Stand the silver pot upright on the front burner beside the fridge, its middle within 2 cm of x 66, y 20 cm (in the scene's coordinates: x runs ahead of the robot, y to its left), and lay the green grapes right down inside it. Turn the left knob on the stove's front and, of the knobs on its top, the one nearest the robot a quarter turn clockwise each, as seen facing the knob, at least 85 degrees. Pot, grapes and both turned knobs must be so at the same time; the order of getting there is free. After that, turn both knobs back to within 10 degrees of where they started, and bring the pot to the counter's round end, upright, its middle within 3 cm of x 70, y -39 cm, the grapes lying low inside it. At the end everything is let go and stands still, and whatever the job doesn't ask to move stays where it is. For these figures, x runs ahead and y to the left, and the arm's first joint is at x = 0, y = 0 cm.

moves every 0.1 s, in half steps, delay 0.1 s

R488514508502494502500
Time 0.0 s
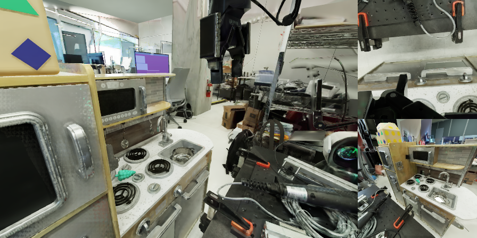C520 R527509327516599500434511426084e617399279

R474528514504488504500
R448560530506476508500
R426586542508466508500
R408612552510458510500
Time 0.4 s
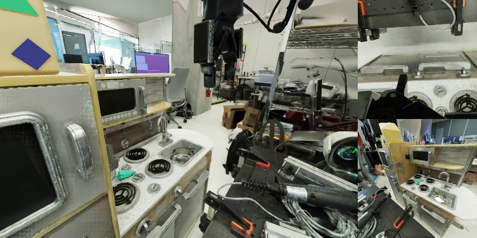C520 R523512330513599503438511423084e614398282

R396626558512452510500
R386634560512448512500
R380634564510448512500
R376632568510448512500
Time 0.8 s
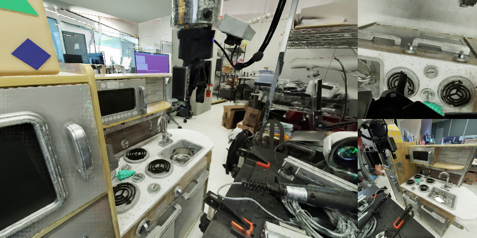C520 R509529338504599513456513411084e599400293

R374630572510448512500
R374632576510448514500
R374634576510448514500
R374636576512448514500
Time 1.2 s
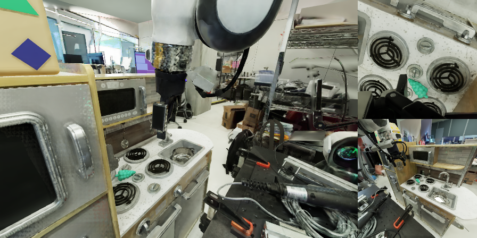C520 R492547346493598518478517404084e581408307

R372636576514448514500
R368638574514446514500
R366638572516446514500
R368636570516448514500
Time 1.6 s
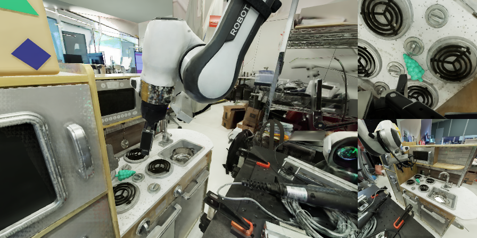C520 R476565356480596520501521402084e565423319

R370632570516448514500
R382618564516454514500
R392606558514458512500
R414582548512466510500
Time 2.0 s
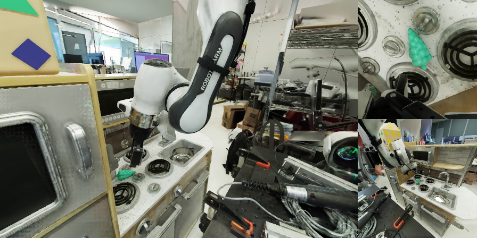C520 R460583364470593520522527406084e553442327

R432562540510474510500
R452536528506482508500
R468520518504488506500
R480508512502492504500
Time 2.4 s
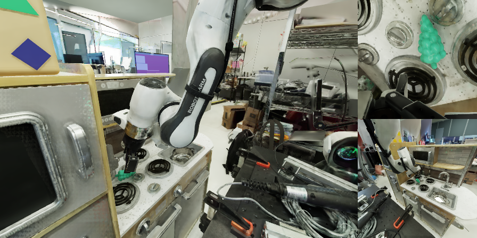C520 R452592369465591520531532410084e548455331

R488502506502494502500
R492500504
R496502502
R498502502
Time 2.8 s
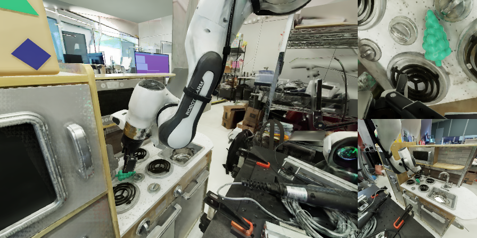C520 R450592370463591521532533411084e548457332

R500504502
hold
hold
hold
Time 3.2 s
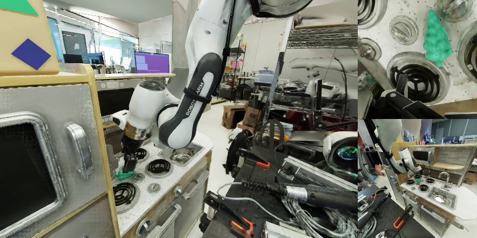C520 R450593370463591520533533412084e549458332

hold
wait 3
R498514508502496500485
R496528516504492498485
R494550524506486498487
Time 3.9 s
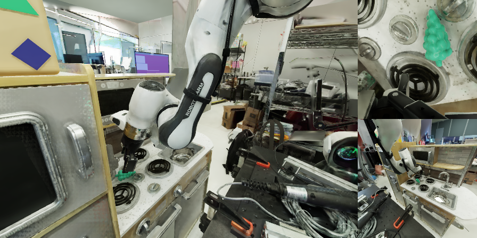C520 R450593370463591520534534412076e549459333

R490566532506484496500
R486570530506486498500
R482566528504492498500
R478560522
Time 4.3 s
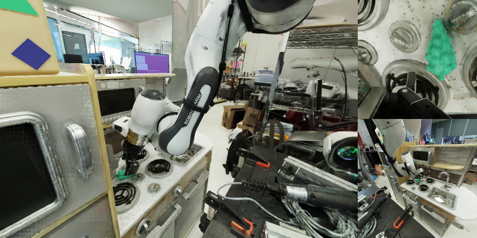C520 R450601373462591520541535416068e549466335

R476554518
R476548516
R478546514
R484534512
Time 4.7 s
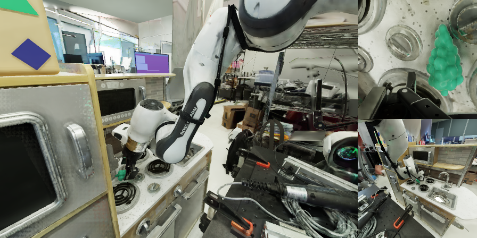C520 R447608375462590520542536417068e548475337

R490522510
R494512508
R498508506
R500506502
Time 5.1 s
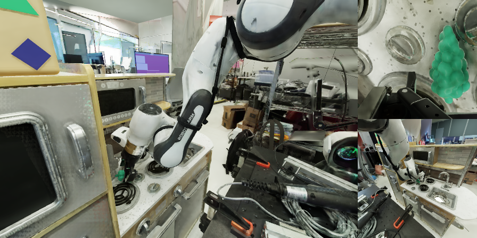C520 R445611376461590520542537417068e548480337

R502506502
R502504500
hold
hold
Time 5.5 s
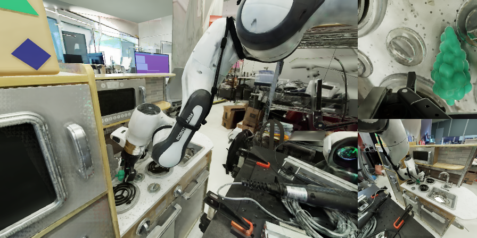C520 R445611377462590520542536417068e548480337

hold
hold
hold
R500502498500500500460
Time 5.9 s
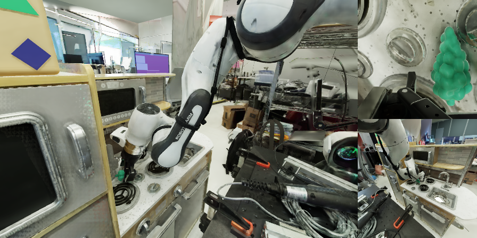C520 R445611377463591520542536417068e548480337

R500502498500500500460
R500502498500500500460
R498500500500500500460
R498496500500500500460
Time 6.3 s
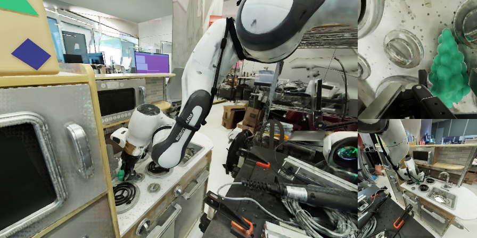C520 R446612376463591520542536417042e548480337

R498496502500500500463
R510478494500500500465
R520460488500500500465
R552420482494508494465
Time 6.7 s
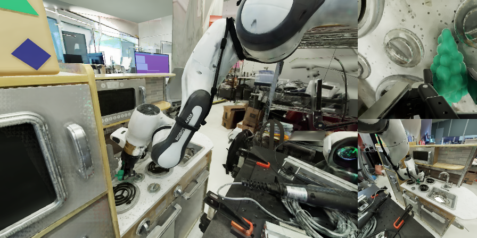C520 R445611376463591520542536417036e548479337

R584386476490516488490
R636382502484526482490
R680392526480532476490
R706428557478532474490
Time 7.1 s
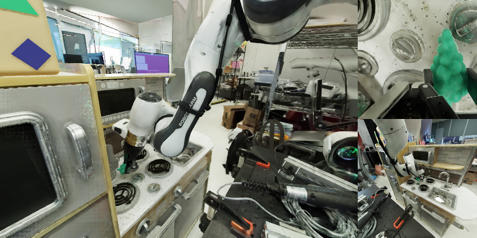C520 R452601377467593519538531413036e551468339

R710460573478530476490
R694484585478526478490
R674496590480524480490
R646498600480524482490
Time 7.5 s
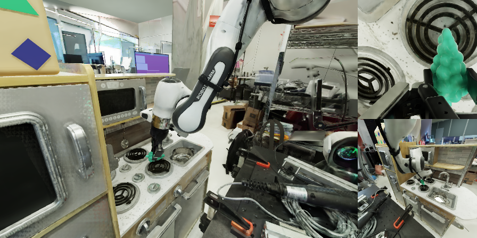C520 R479597392481597514526519405036e565455348

R626496612482524482490
R602496624482522484490
R584500638484522484490
R562508630486520488490
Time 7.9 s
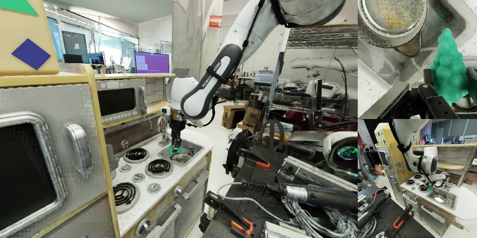C520 R500597409493600507515507401036e576455356

R546514622488518490490
R528518596490514494490
R516518576494512496490
R504516550496508498490
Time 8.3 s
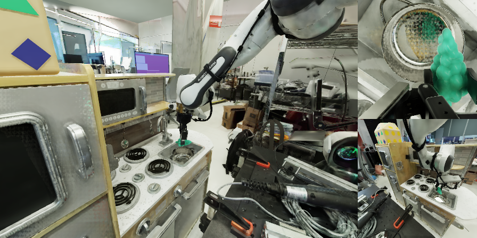C520 R509597426500600501507501400036e580462360

R500510530
R498506516
R498502512
R500500510
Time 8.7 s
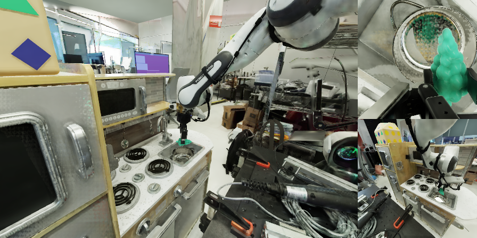C520 R509599429500600499505499400036e580467361

R502498508
R502498508
R502500504
hold
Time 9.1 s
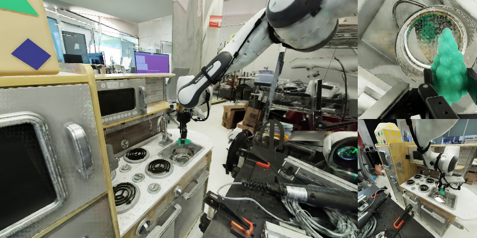C520 R509599430500600499505499400036e579468361

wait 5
R500516502500504500490
R500534504500506500490
R500568508500512500490
R500596510502514500490
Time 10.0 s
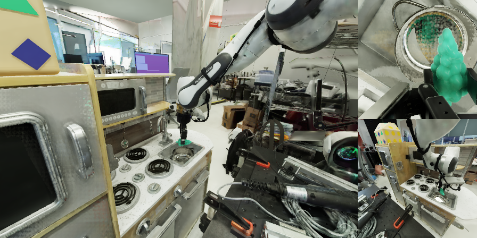C520 R509601430500600498504498400036e579470361

R498608510504514500490
R494608510504510500490
R490590512506508500490
R488572514506506500490
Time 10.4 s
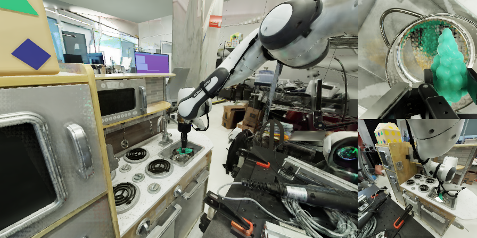C520 R511615429501600496500496400036e578481361

R488556516508504502490
R490546516508502502490
R492530514506502500490
R492518514506502500490
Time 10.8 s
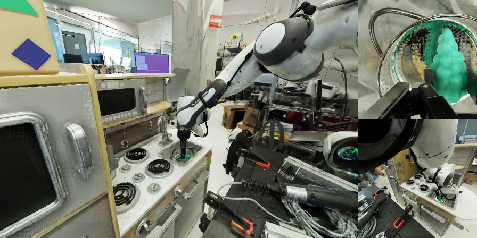C520 R511623429501600497498497400035e576490360

R492508512506500500490
R494502510
R496502508
R498502508
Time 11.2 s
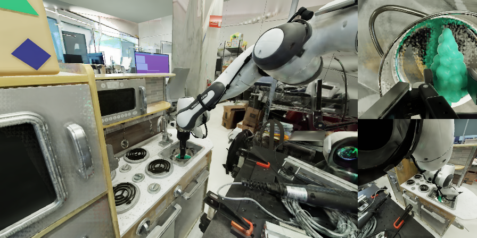C520 R510625430500600498498498400035e576492359

R498502506
R498502504
hold
hold
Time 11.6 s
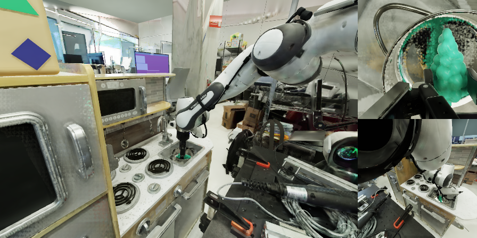C520 R510625431501600499498499400035e575492359

hold
R500500500500502500514
R500500500500502500512
R500500500500502500512
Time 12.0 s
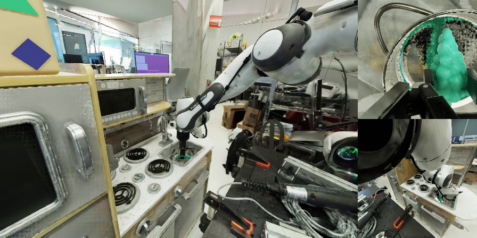C520 R510625431501600500498500400039e575492358

R500500500500502500505
R500478498
R500458498
R502420484
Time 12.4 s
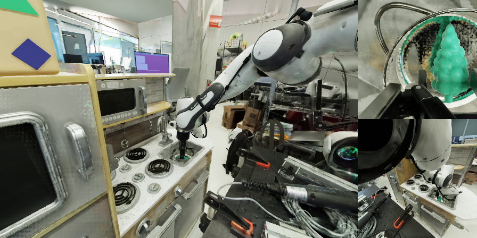C520 R509625432500600500498500400047e575491359

R506384466
R514400428
R526426394
R536458386494498496500
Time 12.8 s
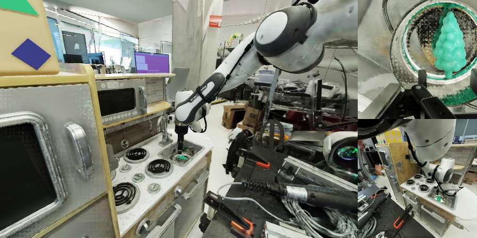C520 R506614430498600501497501400047e575482359

R542478394496498496500
R540484424498498496500
R534480452
R526476470
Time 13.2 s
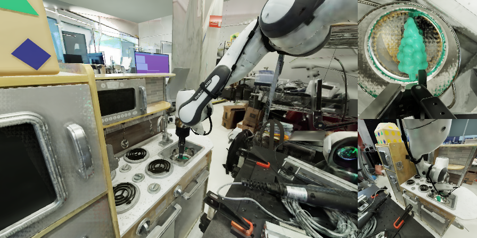C520 R508614418498600499496499400047e576472359

R520474480
R516476484
R516478486
R514484484
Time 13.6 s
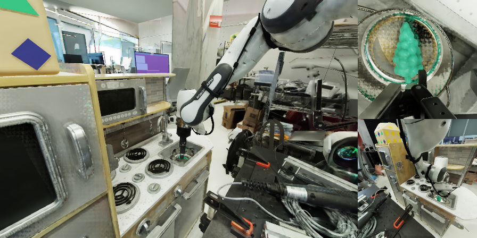C520 R509612417499600500496500400047e576469359

R512492482
R506500484
R502504488
R496504494
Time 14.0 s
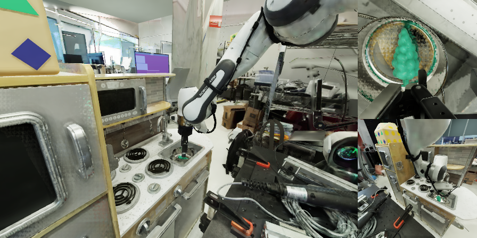C520 R511610416500600500497500400047e577466359

R494504500
R494502502
R494502504
R496502504
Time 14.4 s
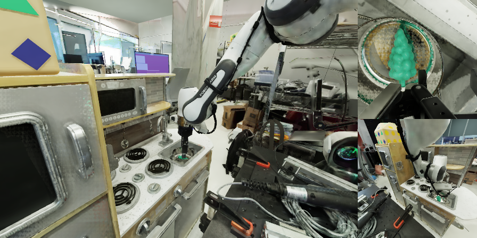C520 R511610415500600500498500400047e577466359

R498504504
R498504504
R498504504
R496504504
R496504504
R496504504
R498504502
R498506502
R498506500
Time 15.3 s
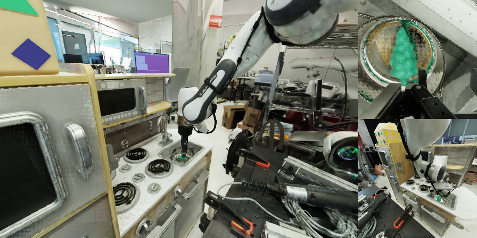C520 R511610415500600500497500400047e577466359

R500504500
hold
hold
hold
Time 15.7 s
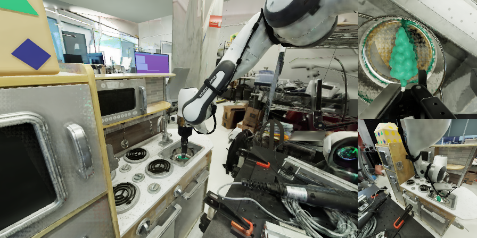C520 R511611416500600500497500400047e577467359

hold
R494514502500506498492
R490530502500512498492
R490546502500514498495
R492556498498512498500
R498558498500508498500
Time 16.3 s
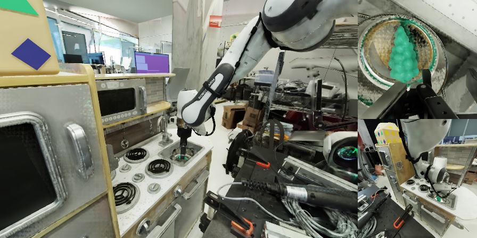C520 R510614415499600499494499400039e576470360

R502554500500506498500
R502538504
R498522508
R498508508
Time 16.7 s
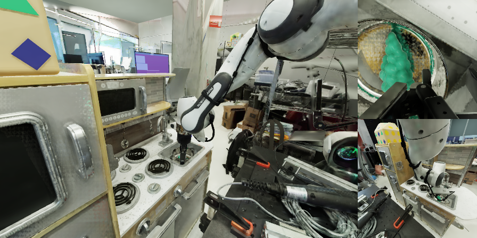C520 R510621414500600498492498400039e576476360

R498502508
R498500506
R500500504
hold
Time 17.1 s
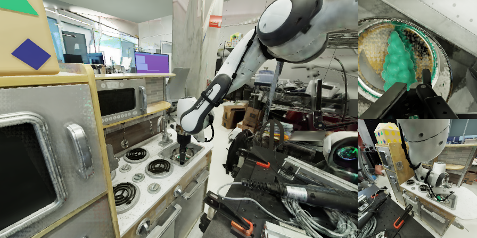C520 R510622415500600499492499400039e575477360

hold
hold
hold
hold
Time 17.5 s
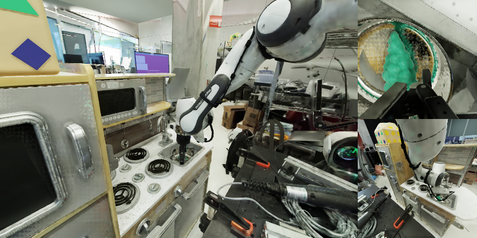C520 R510622415500600499491499400039e574477359

hold
hold
R500498498500500500461
R500498498500500500461
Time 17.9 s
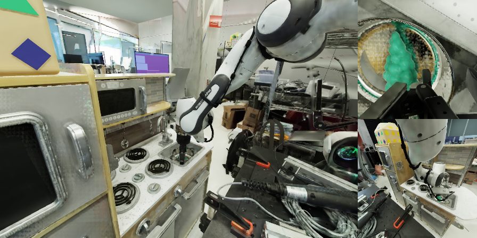C520 R510622416500600499491499400037e574477359

R500498498500500500465
R502500498500500500474
R502498498500500500483
R502498498500500500492
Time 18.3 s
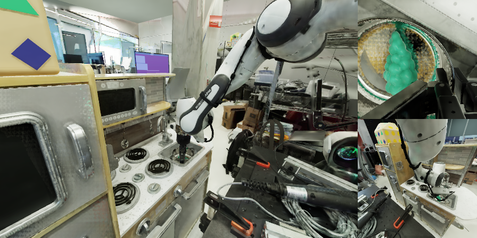C520 R510622416500600500491500400008e574477359

R502478496500500500494
R502458496500500500494
R504424496500500500494
R506396492
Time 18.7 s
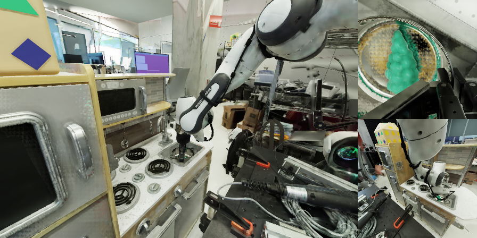C520 R509620416500600500490500400006e574475359

R508374488498488498495
R510360484496476498495
R508360460494444496495
R506364438494416496495
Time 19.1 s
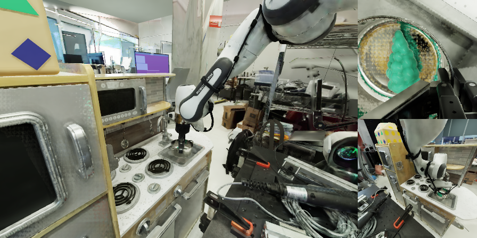C520 R507605417499600502496502400005e575464358

R496396396496394496495
R486424362498386496495
R472454336498382496495
R458470326498380496495
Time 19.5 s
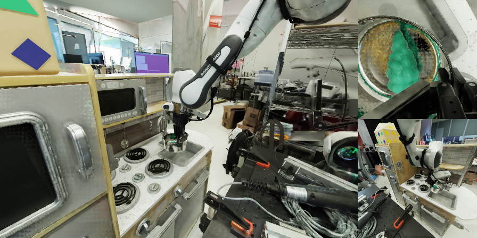C520 R504592405500600500541500409005e578451355

R438474338500378500495
R424476352502378500495
R404474370502378502495
R390474384504380502495
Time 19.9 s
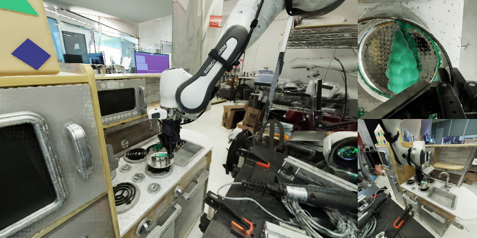C520 R494591378501600498584498447005e575447352

R380478404504384502495
R374486418504388500495
R388508446502408500495
R404528468502428500495
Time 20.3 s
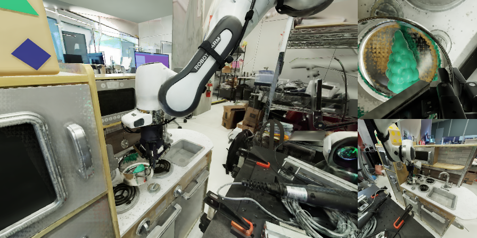C520 R478588360501600500600499500005e568448348

R434550494500454502495
R456562510500472502495
R472560520500484502495
R480552526502490502495
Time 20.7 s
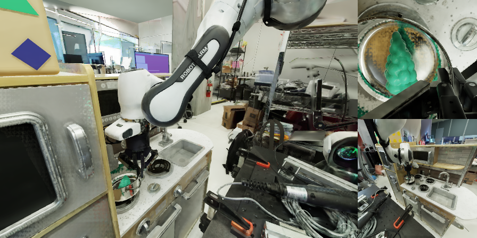C520 R470594354501600499598499522005e562455346

R480532524502492502495
R476514522504494502495
R476502520504494504495
R480502516504494502495
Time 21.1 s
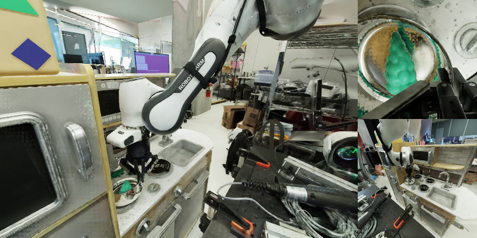C520 R470599355502600499597499523005e561460347

R482502516504494502495
R484502518504494502495
R486502516
R492502512
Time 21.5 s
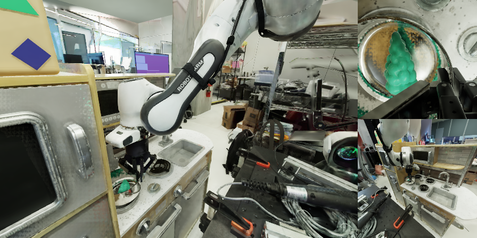C520 R469599356501600500597499524006e561461347

R496502506
hold
hold
R504500498
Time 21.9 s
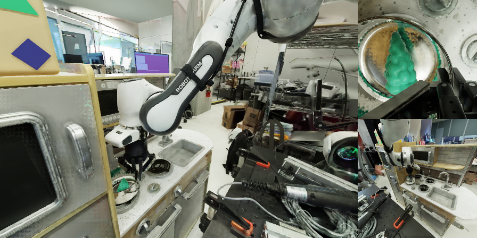C520 R467599357500600501597500525006e560462347

R504500498
R504500498
R504500498
R504500498
R504500498
R504500498
R504500498
R504500498498500498527
R504500498498500498527
R502500498498500500525
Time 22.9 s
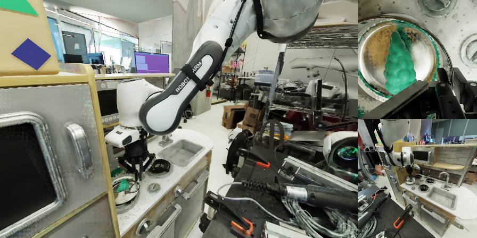C520 R468599357501600501597499526012e560462347

R494498498498500504516
R492474498498500504508
R492452498
R504430506492530504500
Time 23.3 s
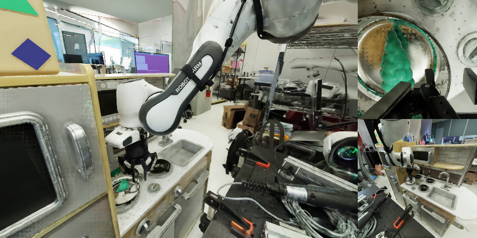C520 R468599357502600501597498526033e560461347

R520416514488558502500
R558432530482588502500
R590454540478604500500
R592508534480592500500
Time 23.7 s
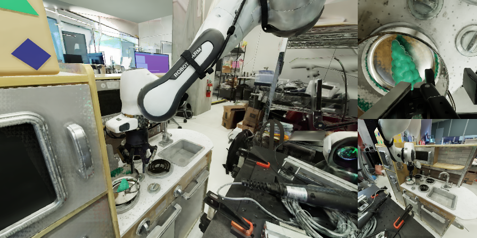C520 R469591360499600494600501499033e564458349

R582552524484574502500
R550580504492548502500
R518594486496528502500
R496582478498516504500
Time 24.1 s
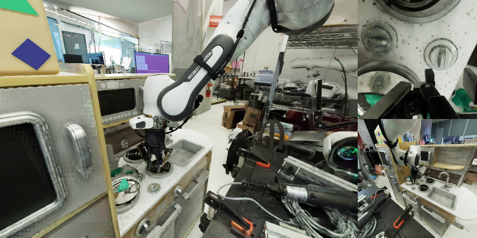C520 R481598365497599487594498467033e570457353

R486568484500510504500
R484554498502508504500
R486546508504508502500
R488530512504508502500
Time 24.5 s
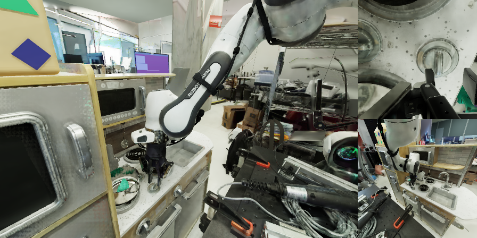C520 R482608361497599485593497464033e568464353

R488518512504506504500
R488508510504506504500
R490504510504506504500
R490502510504506502500
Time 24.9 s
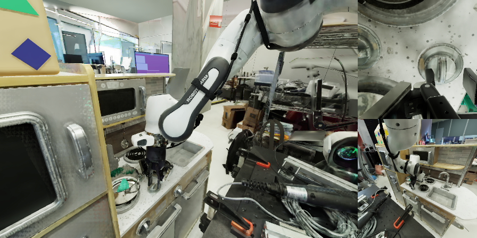C520 R481611361497599485593497463033e567466353

R492502510504506502500
R492502508504504502500
R496502504
hold
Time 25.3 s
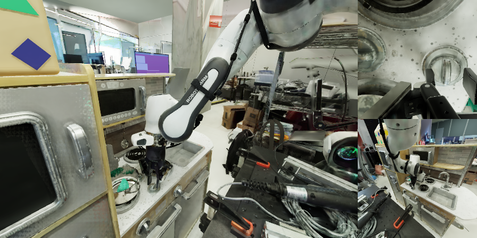C520 R480611363495599486592499461033e566467353

hold
hold
hold
R500498500500500500468
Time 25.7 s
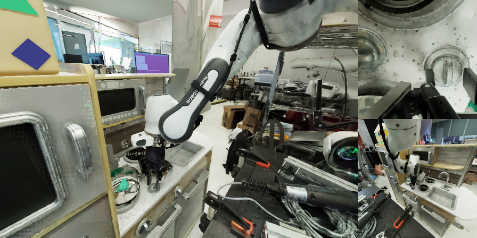C520 R480611363495599487592499461033e566467353

R500498500500500500468
R500498500500500500471
R500500500500500500480
R500498500500500500489
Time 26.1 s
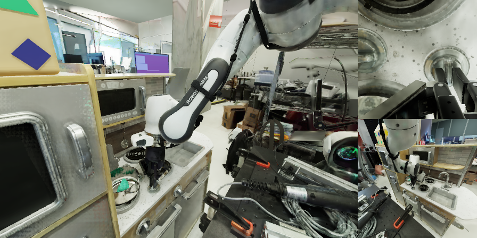C520 R480611363495599487592499461010e566467353

R500498500500500500492
R500498500500514500492
R500498500500530500492
R498498500500560500492
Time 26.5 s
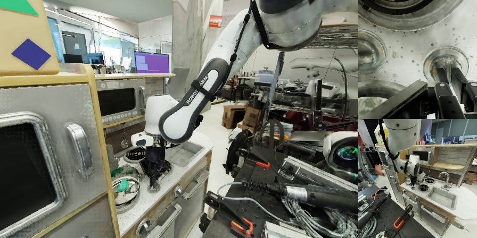C520 R480611363495599487591499458009e566466353

R498498500500582502492
R498500500500604502492
R498500502502618502492
R498500502502626502492
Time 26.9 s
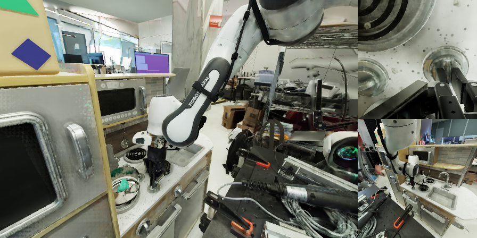C520 R480611363491599490567499425009e564464350

R498500502502630500492
R498500502500628500492
R500500502500626500492
R500500502500612502492
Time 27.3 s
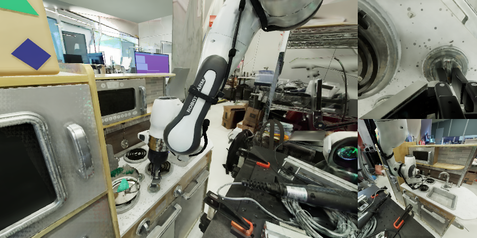C520 R480611363487599498508499400009e556459341

R500500502502598502492
R500500502500576502492
R500500502500558502492
R500500502500536502492
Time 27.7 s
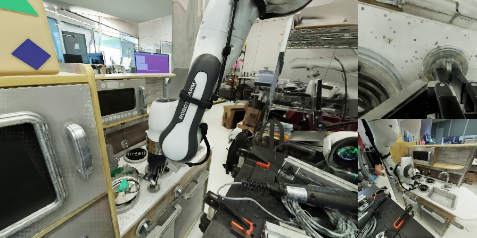C520 R480611363488599505461500408009e549457332

R500500500500520502492
R500500500500510502492
R500500500498506502492
hold
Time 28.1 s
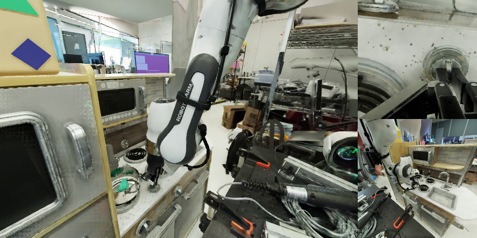C520 R480611363489599507452500412009e547457330

hold
R500500500498504502514
R500500500498504502510
R500500500498504502510
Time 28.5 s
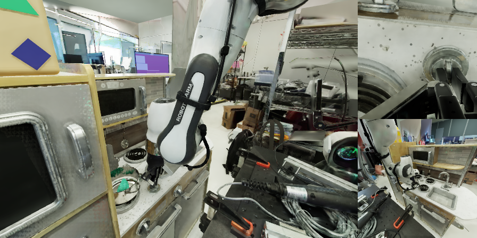C520 R480611363488599507452500413013e547457330

R506504498
R508484494
R508462492496502496500
R520464446488506492500
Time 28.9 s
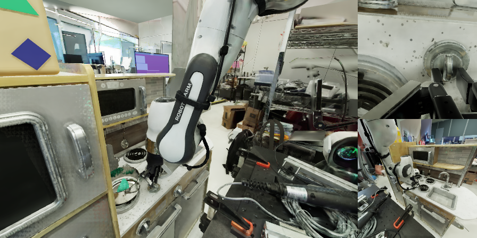C520 R479611364487599507450499414019e547456329

R534468400482510488500
R544488352476516484500
R546504324472518480500
R518522324480514484500
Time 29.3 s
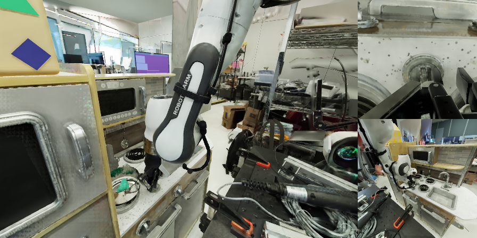C520 R480609353490599501445495417019e547453327

R490534332488508488500
R468544362494504492500
R456554384496502494500
R464568434
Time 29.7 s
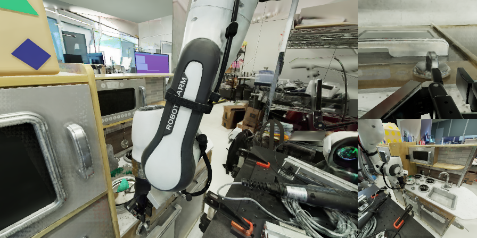C520 R479613328494600494441492420019e543454319

R474580474
R492574508
R504562524
R504542522
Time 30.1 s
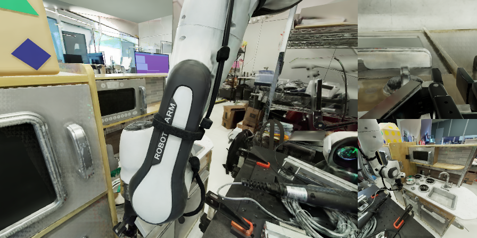C520 R475621322495600494441492420019e539461315

R500524512
R498512504
R498506500
R500506500
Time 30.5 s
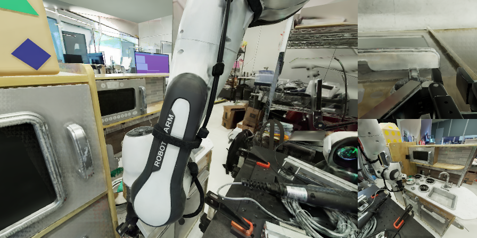C520 R475625324495600495440493420019e538465316

R502506498
R504506498
R504504498
hold
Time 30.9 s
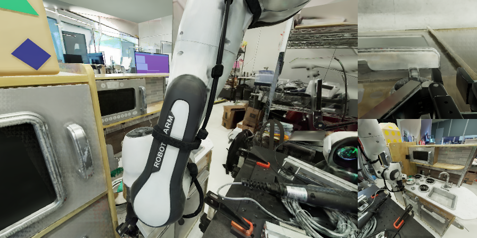C520 R475625324495600495440493420019e538465316

hold
hold
hold
hold
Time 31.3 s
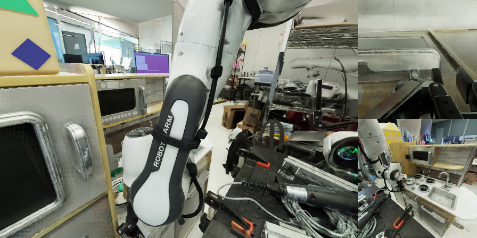C520 R476626324496600494440492420019e538466316

hold
hold
R506498508500500500490
R514500518500500500490
R520500526500500500493
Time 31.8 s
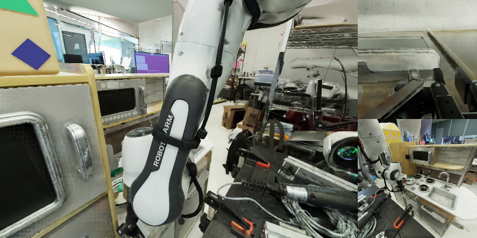C520 R476626325496600494441492420012e538466317

R526500532
R528500530
R530500526
R528502520
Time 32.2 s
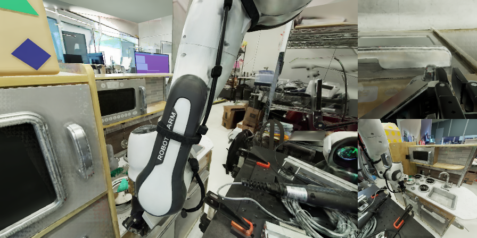C520 R478626329496600494440492420009e539466320

R526502518
R522506512
R518508510
R514512504
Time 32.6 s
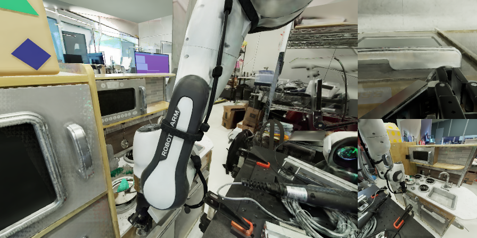C520 R480627332497600493440493420009e540466322

R510514502
R506512500
R506512500
R506512500
R506512500
R506512500
R506512500
R506512500
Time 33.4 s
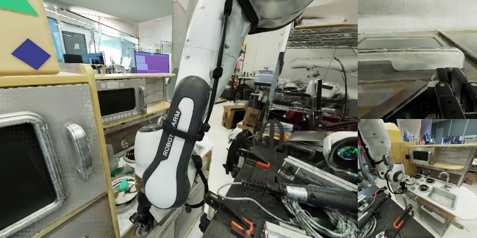C520 R481627333497600493441492420009e541466322

R506512500
R506512500
R506512500
R506512500
R506512500
R506512500
R506504500502500500530
R506496500504500500530
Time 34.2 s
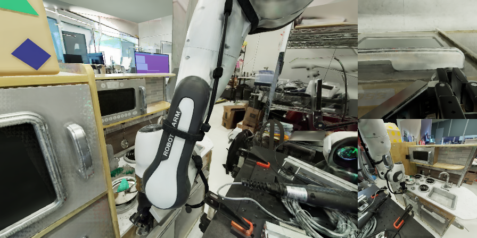C520 R481627333496600493441492420010e541466322

R506496500504500500528
R506494500504500500519
R504494502504500500510
R502492502
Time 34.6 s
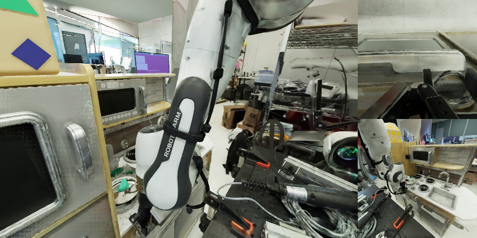C520 R482627332497600493441493420038e541466322

R500490504
R500490504
R500490504
R502490502
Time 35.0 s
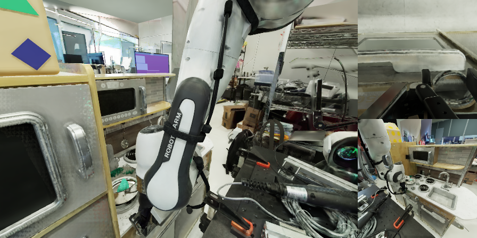C520 R482627333496600494441493420040e541466322

R502490500
R502490500
R502492500
R502492500
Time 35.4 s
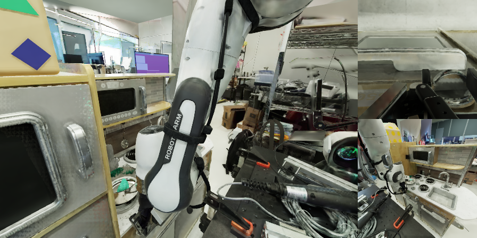C520 R482627333496600495442494419040e540466321

R502496500
hold
hold
hold
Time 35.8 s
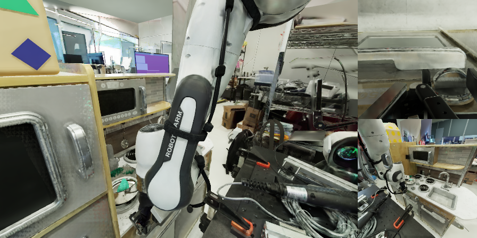C520 R482626333496600495441494420040e540465321

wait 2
R498508500
R498514500
R496518500
R496520502502500498500
R494524502504500496500
R494528504506500496500
R492532502506500494500
R492534504508500494500
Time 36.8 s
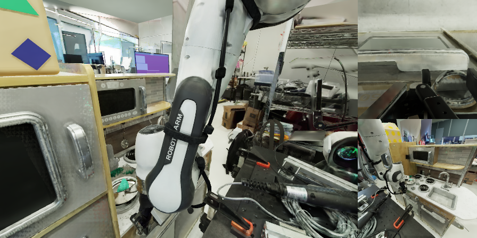C520 R483627333498600497440496420040e539465319

R494532506508500494500
R496532508508500494500
R496528506506500494500
R496526506
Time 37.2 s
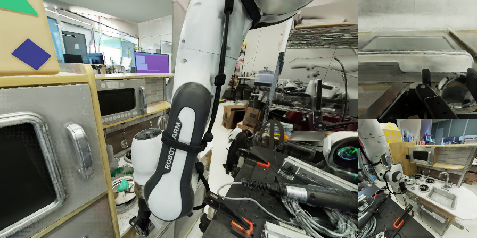C520 R483628333500600501440501420040e538466315

R496524506
R496522506
R496522506
R496520506
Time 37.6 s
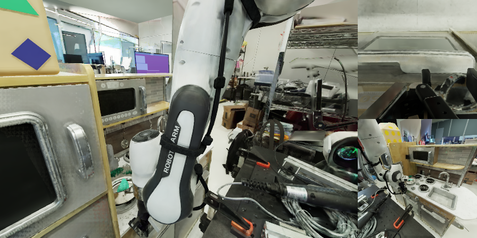C520 R483629333501600502441502420040e537467314

R496516506
R498510504
R498504500
R498498498
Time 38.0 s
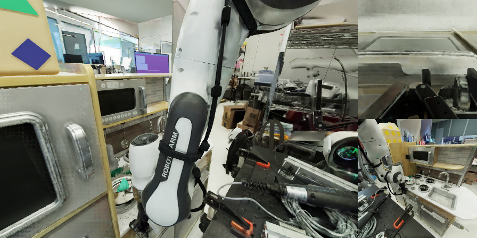C520 R483632334502600502440503420040e537470314

R498494496
R498492494
R500494494
R502494496
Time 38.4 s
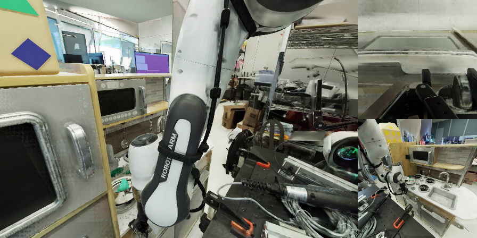C520 R482632334502600502440503420040e537471314

R502494496
R502494498
R502494498
R502494498
R500494492500498500461
R496494484500498500461
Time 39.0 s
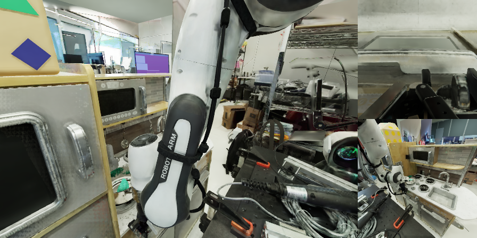C520 R482632334502600502440503420038e536470314

R496496482500498498465
R496496484500500498473
R502498492500502498482
R504498498500502498488
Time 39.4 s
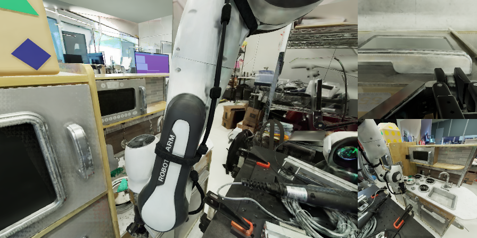C520 R481632332501600502441503419013e536470312

R504498498500502498488
R504498498500502498488
R504498498
R504498498
R504498498
R504498498
R504498498
R504498498
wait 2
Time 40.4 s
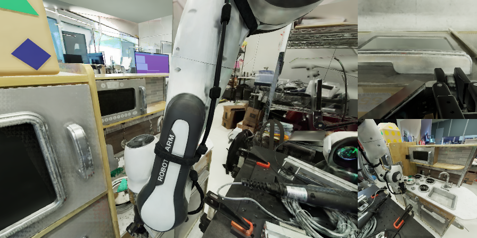C520 R481632332502600502441503419013e536470312

hold
R504498498500500500528
R504498498500500500528
R502498498500500500527
R498500500500500502518
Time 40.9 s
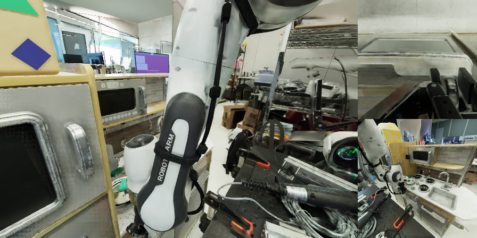C520 R481632332503600502441503420026e536470312

R506492496500500502509
R514486492
R516456490
R512428490
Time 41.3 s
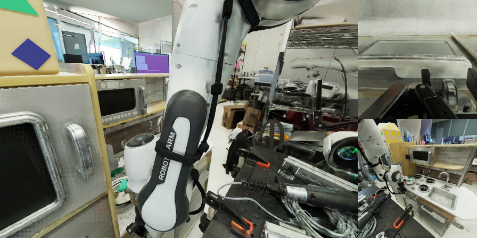C520 R483630331504600502440504420040e536467312

R504390498502496508500
R500360506504492512500
R498356538506488516500
R498362570506486518500
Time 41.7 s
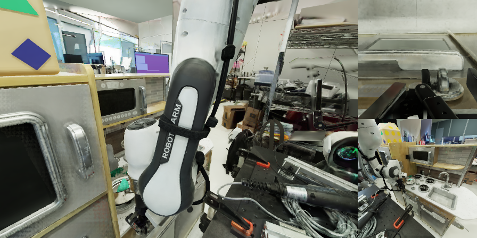C520 R483617330502600502440503420040e539456311

R498404610506482518500
R496444640506482518500
R492478650504482516500
R484498646504482516500
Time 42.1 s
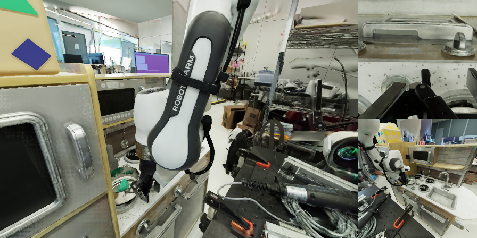C520 R483601345496600506443502418040e545444316

R472522610502484516500
R460542582502484514500
R458560544502486512500
R460570522502488510500
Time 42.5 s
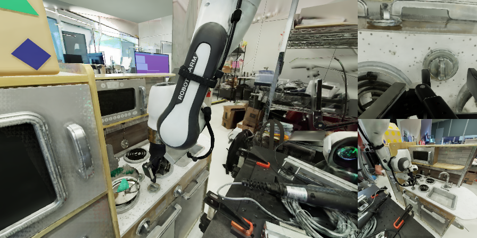C520 R484601361493600506446501416040e549446325

R466570510502490510500
R470566510502492510500
R472550514502492508500
R470534516502492508500
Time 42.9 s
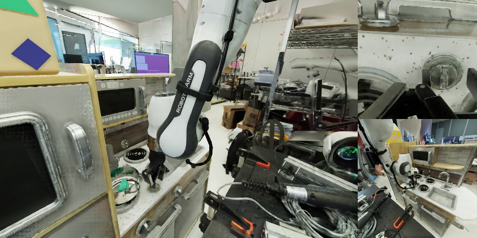C520 R484608361492600506447501415040e548452327

R470524518502492508500
R472518516502492508500
R474516516502492508500
R476518514502492508500
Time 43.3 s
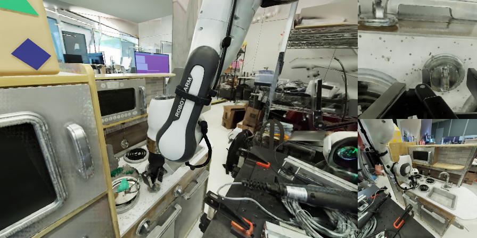C520 R483609361491599506448501415040e547454328

R480516512502494508500
R486514510500496506500
R494510506
R496504504
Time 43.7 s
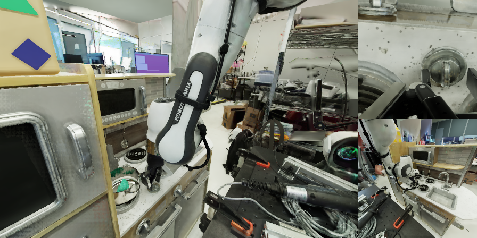C520 R480611363488599506450500413040e547456329

hold
R500494498
R500494496
R504494496
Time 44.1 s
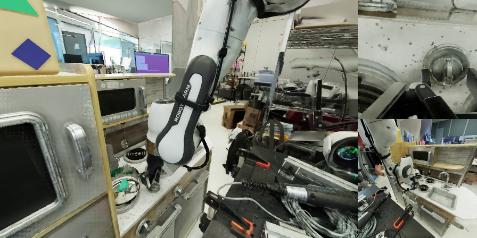C520 R479612363487599506450499413040e547458330

R504496498
R504496498
R504496498
R504496498
R504496498
R506494498502500498460
R506494498502500498460
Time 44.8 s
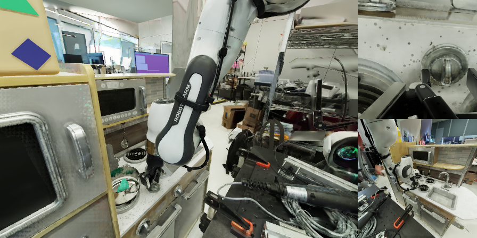C520 R479612363487599506450499413039e547458330

R506496498502500498463
R506496500502500498472
R506496502500500498482
R502496498500502500490
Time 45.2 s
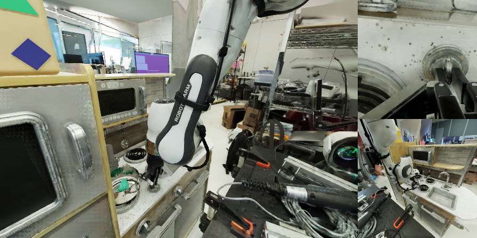C520 R480612363488599506451500413009e547457330

R502498496500486500492
R502498496500472500492
R502498496500440500492
R502498496498416500492
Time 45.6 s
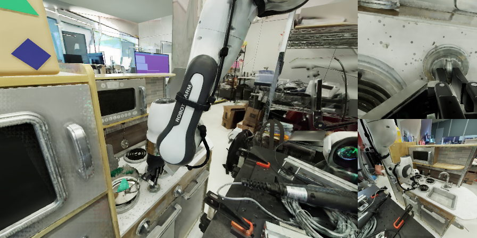C520 R480612363488599507458501409009e548457331

R502498496496394500492
R502498496494382498492
R502498496494374498492
R502498498494370496492
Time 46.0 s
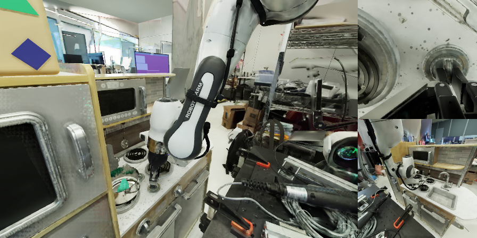C520 R480612363486599501508502400009e554459339

R502498498496372496492
R502498498496374498492
R502498498496390498492
R502498500494402498492
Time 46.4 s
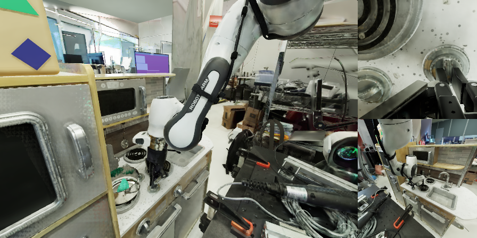C520 R480612362490599493567501425009e561463348

R502498500494426498492
R502498500494442498492
R502498500494466498492
R500498502494482498492
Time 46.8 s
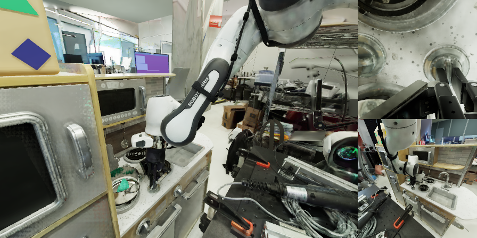C520 R480612362494599490590501456009e565465351

R500498502494492498492
R500498502494496500492
hold
hold
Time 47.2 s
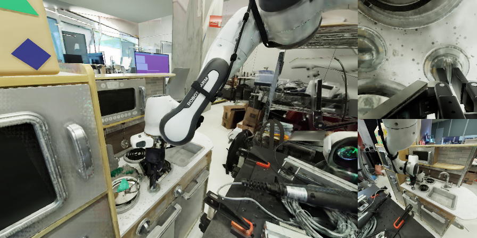C520 R480612362495599489592500462009e565466352

hold
R500498502496502500517
R500498502498502500517
R500498502500502500516
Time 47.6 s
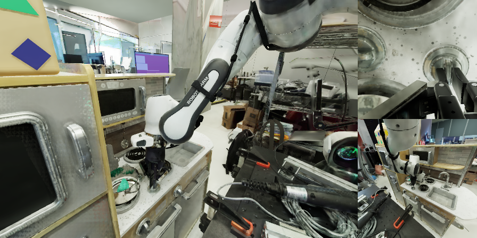C520 R480612362496599487592499462014e566467353

R496502504502500502508
R498482508
R500462512
R502416516506482502500
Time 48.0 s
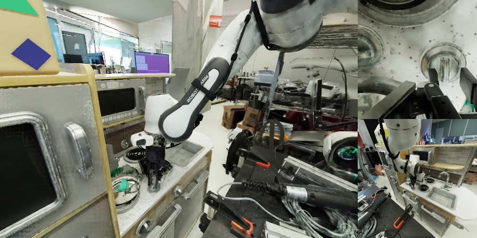C520 R480611362496599486592498461026e567466353

R508376520510466502500
R496366510516438500500
R484372500522418498500
R460418480522414496500
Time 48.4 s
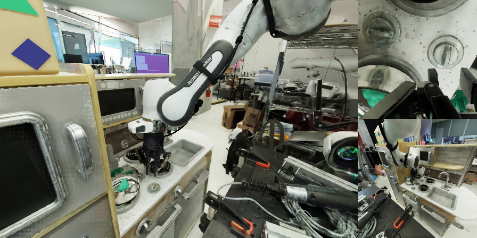C520 R478596364497599489598501480026e569458353

R438462462520418498500
R436496464518436498500
R438512472514450500500
R454514492510470500500
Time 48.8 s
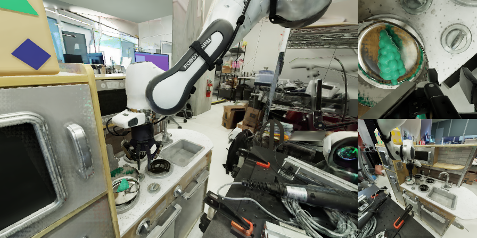C520 R472588358501600497598500519026e567452349

R468516510506484500500
R480516520504494502500
R484516522
R484516518
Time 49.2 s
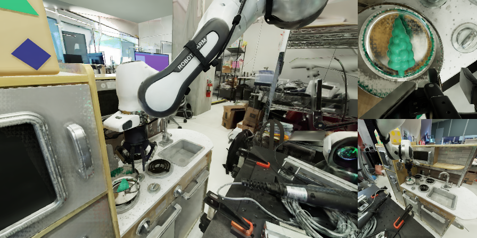C520 R469588356501600499596499528026e564453347

R484514514
R486512512
R486510506
R490506502
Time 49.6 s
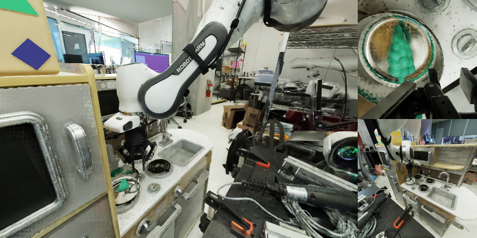C520 R468589358501600499596499529026e563455347

R492502500
R496498498
hold
hold
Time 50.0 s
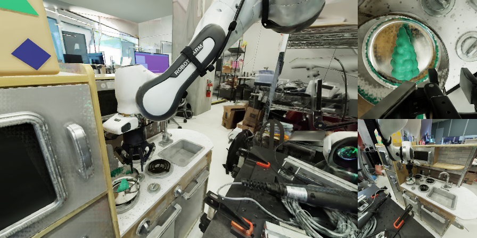C520 R467590358500600500596500529026e562456347

R504498500
R504498500
R504498500
R504498498
R504496498
R504496498
R504496498
R504512502500500498514
R504528506500500498514
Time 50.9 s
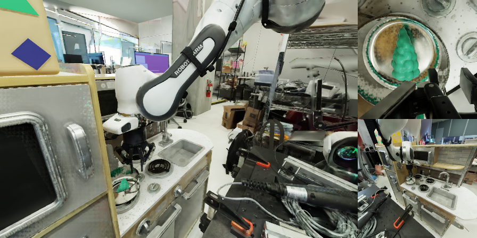C520 R467590358500600500596500529028e562456347

R506544506500500500511
R504556502
R500560498
R496558496
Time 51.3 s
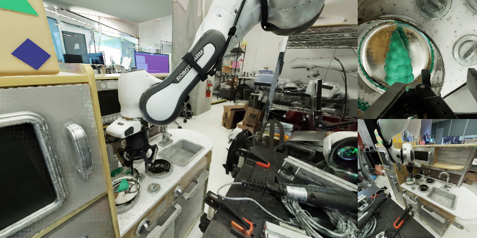C520 R469594359501600500596499529040e562458347

R490542498
R486526500
R484514502
R486510504
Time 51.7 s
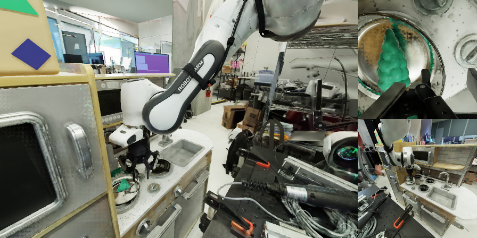C520 R470599358500600499596500529040e561461347

R488508504
R490510504
R490510502
R494510500
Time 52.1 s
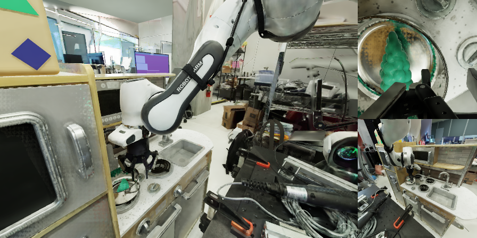C520 R469599358500600500596500529040e561461347

R496506500
hold
hold
R502496502
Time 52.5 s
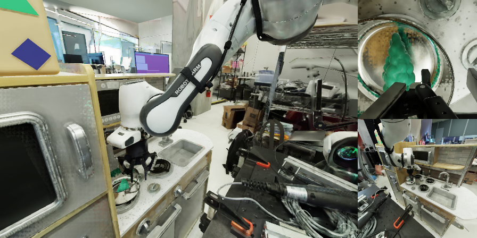C520 R467601358500600500596500529040e560463347

R504496500
R504498500
R504498498
R504498498
R504498498
R504498498
R504498498
R504496498500500498460
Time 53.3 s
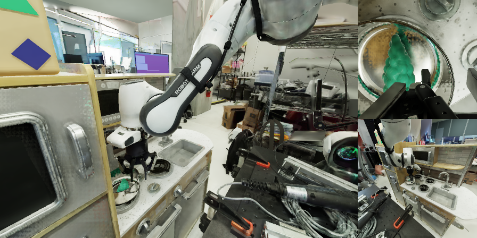C520 R467601359500600500596500529040e560463347

R502496498500500498460
R502496498500500498464
R500496500500500500473
R500496500500500500482
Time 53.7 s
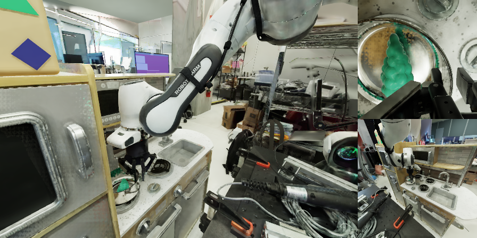C520 R468601358501600500596499529014e560463347

R500496500500500500490
R502478500500502500494
R504462500500506500495
R536446520500518500495
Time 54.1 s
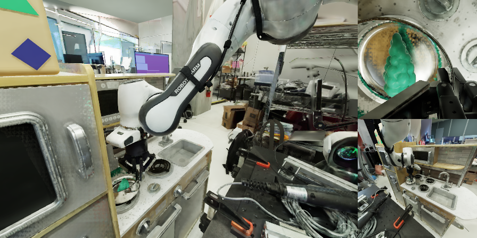C520 R467600359500600500596499528006e560462347

R566434538500528500495
R612446564498536500495
R644464582496540500495
R660480592496542502495
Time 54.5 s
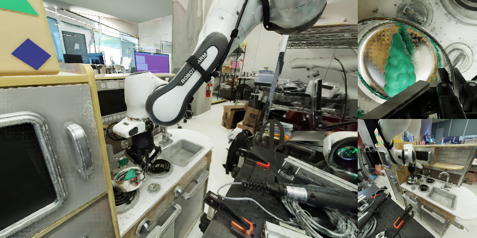C520 R475594366502600502599498516006e565456349

R662490594496544504495
R652492592496544506495
R642488592496544506495
R628486596498542506495
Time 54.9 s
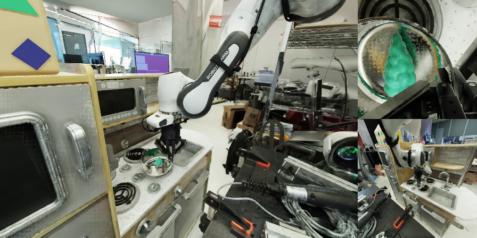C520 R499594383503600501600497494006e578449354

R618486602498542506495
R608488610500542506495
R602490616500542508495
R592492626500542508495
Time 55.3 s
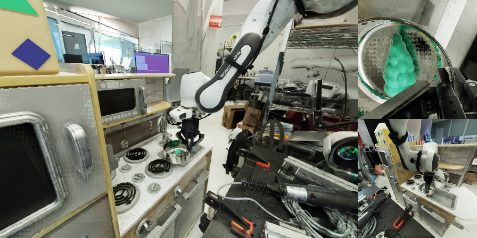C520 R519594400504600500596496473006e588447358

R584494636500542508495
R574496646500542508495
R566504652500540506495
R560512658498540506495
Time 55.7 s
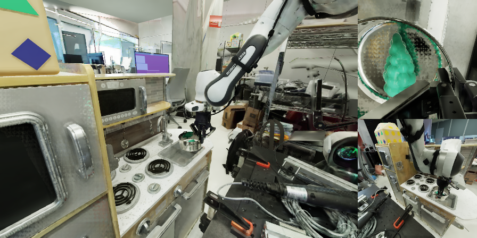C520 R535591420503600501587498451006e596447360

R554520664498538506495
R548526664496538508495
R544530666496536508495
R534548644496530508495
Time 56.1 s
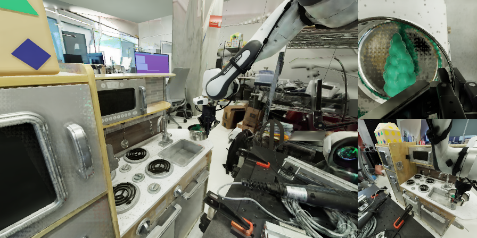C520 R546590442504600501574498433006e599455364

R524564624498524508495
R510578584498514508495
R500584554498506506495
R492578530
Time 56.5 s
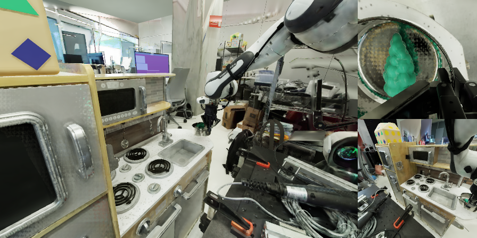C520 R551595458503600500565498424006e599469367

R490568520
R492552516500496506495
R498536514500496506495
R502522512500496504495
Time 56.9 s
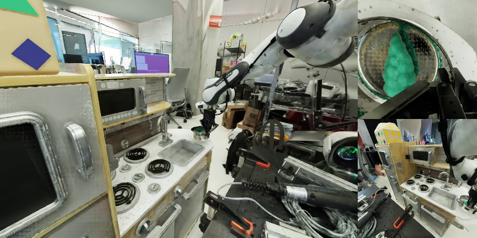C520 R550602460503600500564498423006e596478367

R500514512500496504495
R500512510498496504495
R500514508498496504495
R502514504
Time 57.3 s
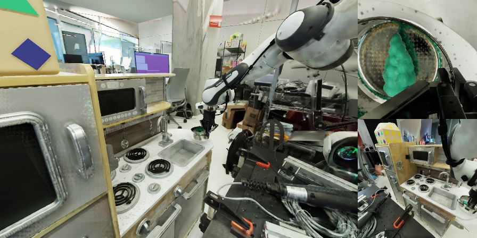C520 R550603461502600500564499423006e596480367

R502512502
R502508500
hold
hold
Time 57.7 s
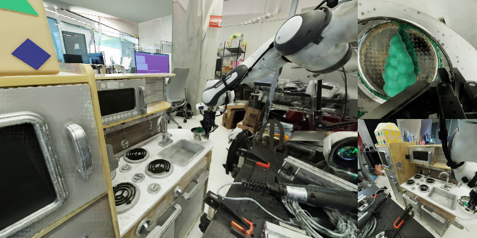C520 R550604462501600500565500424006e596482367

hold
hold
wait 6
R502500496500500500529
R500500496500500500529
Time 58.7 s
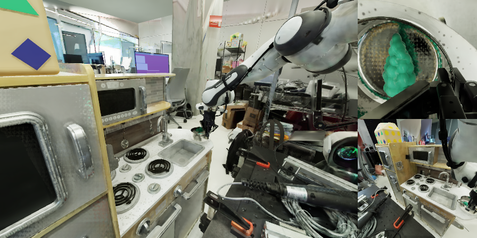C520 R550605462500600500565500424007e596482367

R500500498500500500526
R498498502500500500517
R498476504502500500509
R498458504
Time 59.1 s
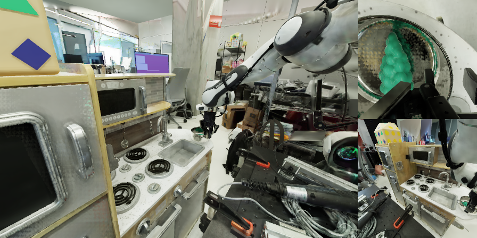C520 R550605461501600499565499424034e596482367

R500420500
R500386494
R508376474
R518378454
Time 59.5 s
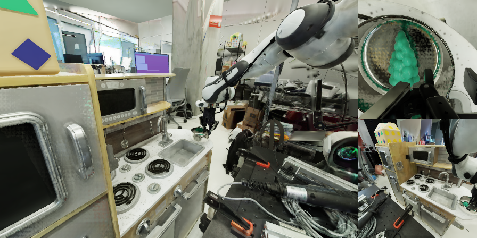C520 R549598463501600501566500425034e596477367

R522404440
R522428436
R514454448
R506472462
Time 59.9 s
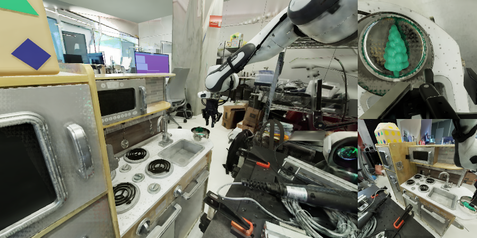C520 R552585458503600500566498425034e600462366

R498482476
R494486486502502506500
R492484492502504506500
R492484496502504506500
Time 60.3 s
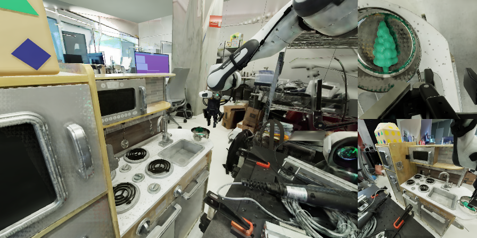C520 R553584455503600499566497425034e601458365

R494484498
R496486498
R498492498
hold
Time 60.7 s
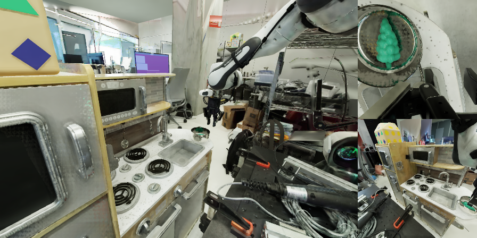C520 R553582454501600499565499424034e602456365

hold
R500504502
R500504504
R500504504
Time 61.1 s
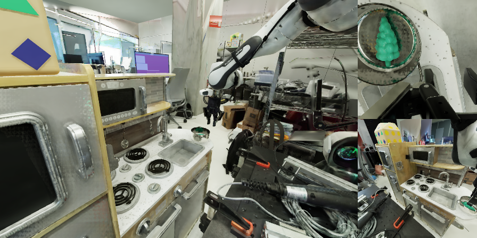C520 R553582454500600499565499424034e603456365

R500504504
R500504504
R500504504
R500504504
R500504504
R500504504
R500504504
R500504504
R500504504
R500502506
R500502506
R500500504
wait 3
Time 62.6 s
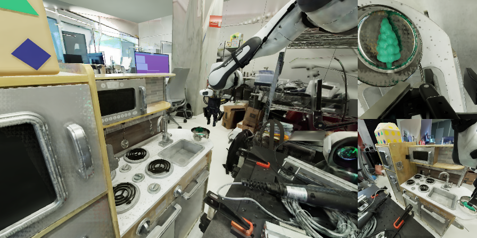C520 R553582454500600500565500424034e603456365

done
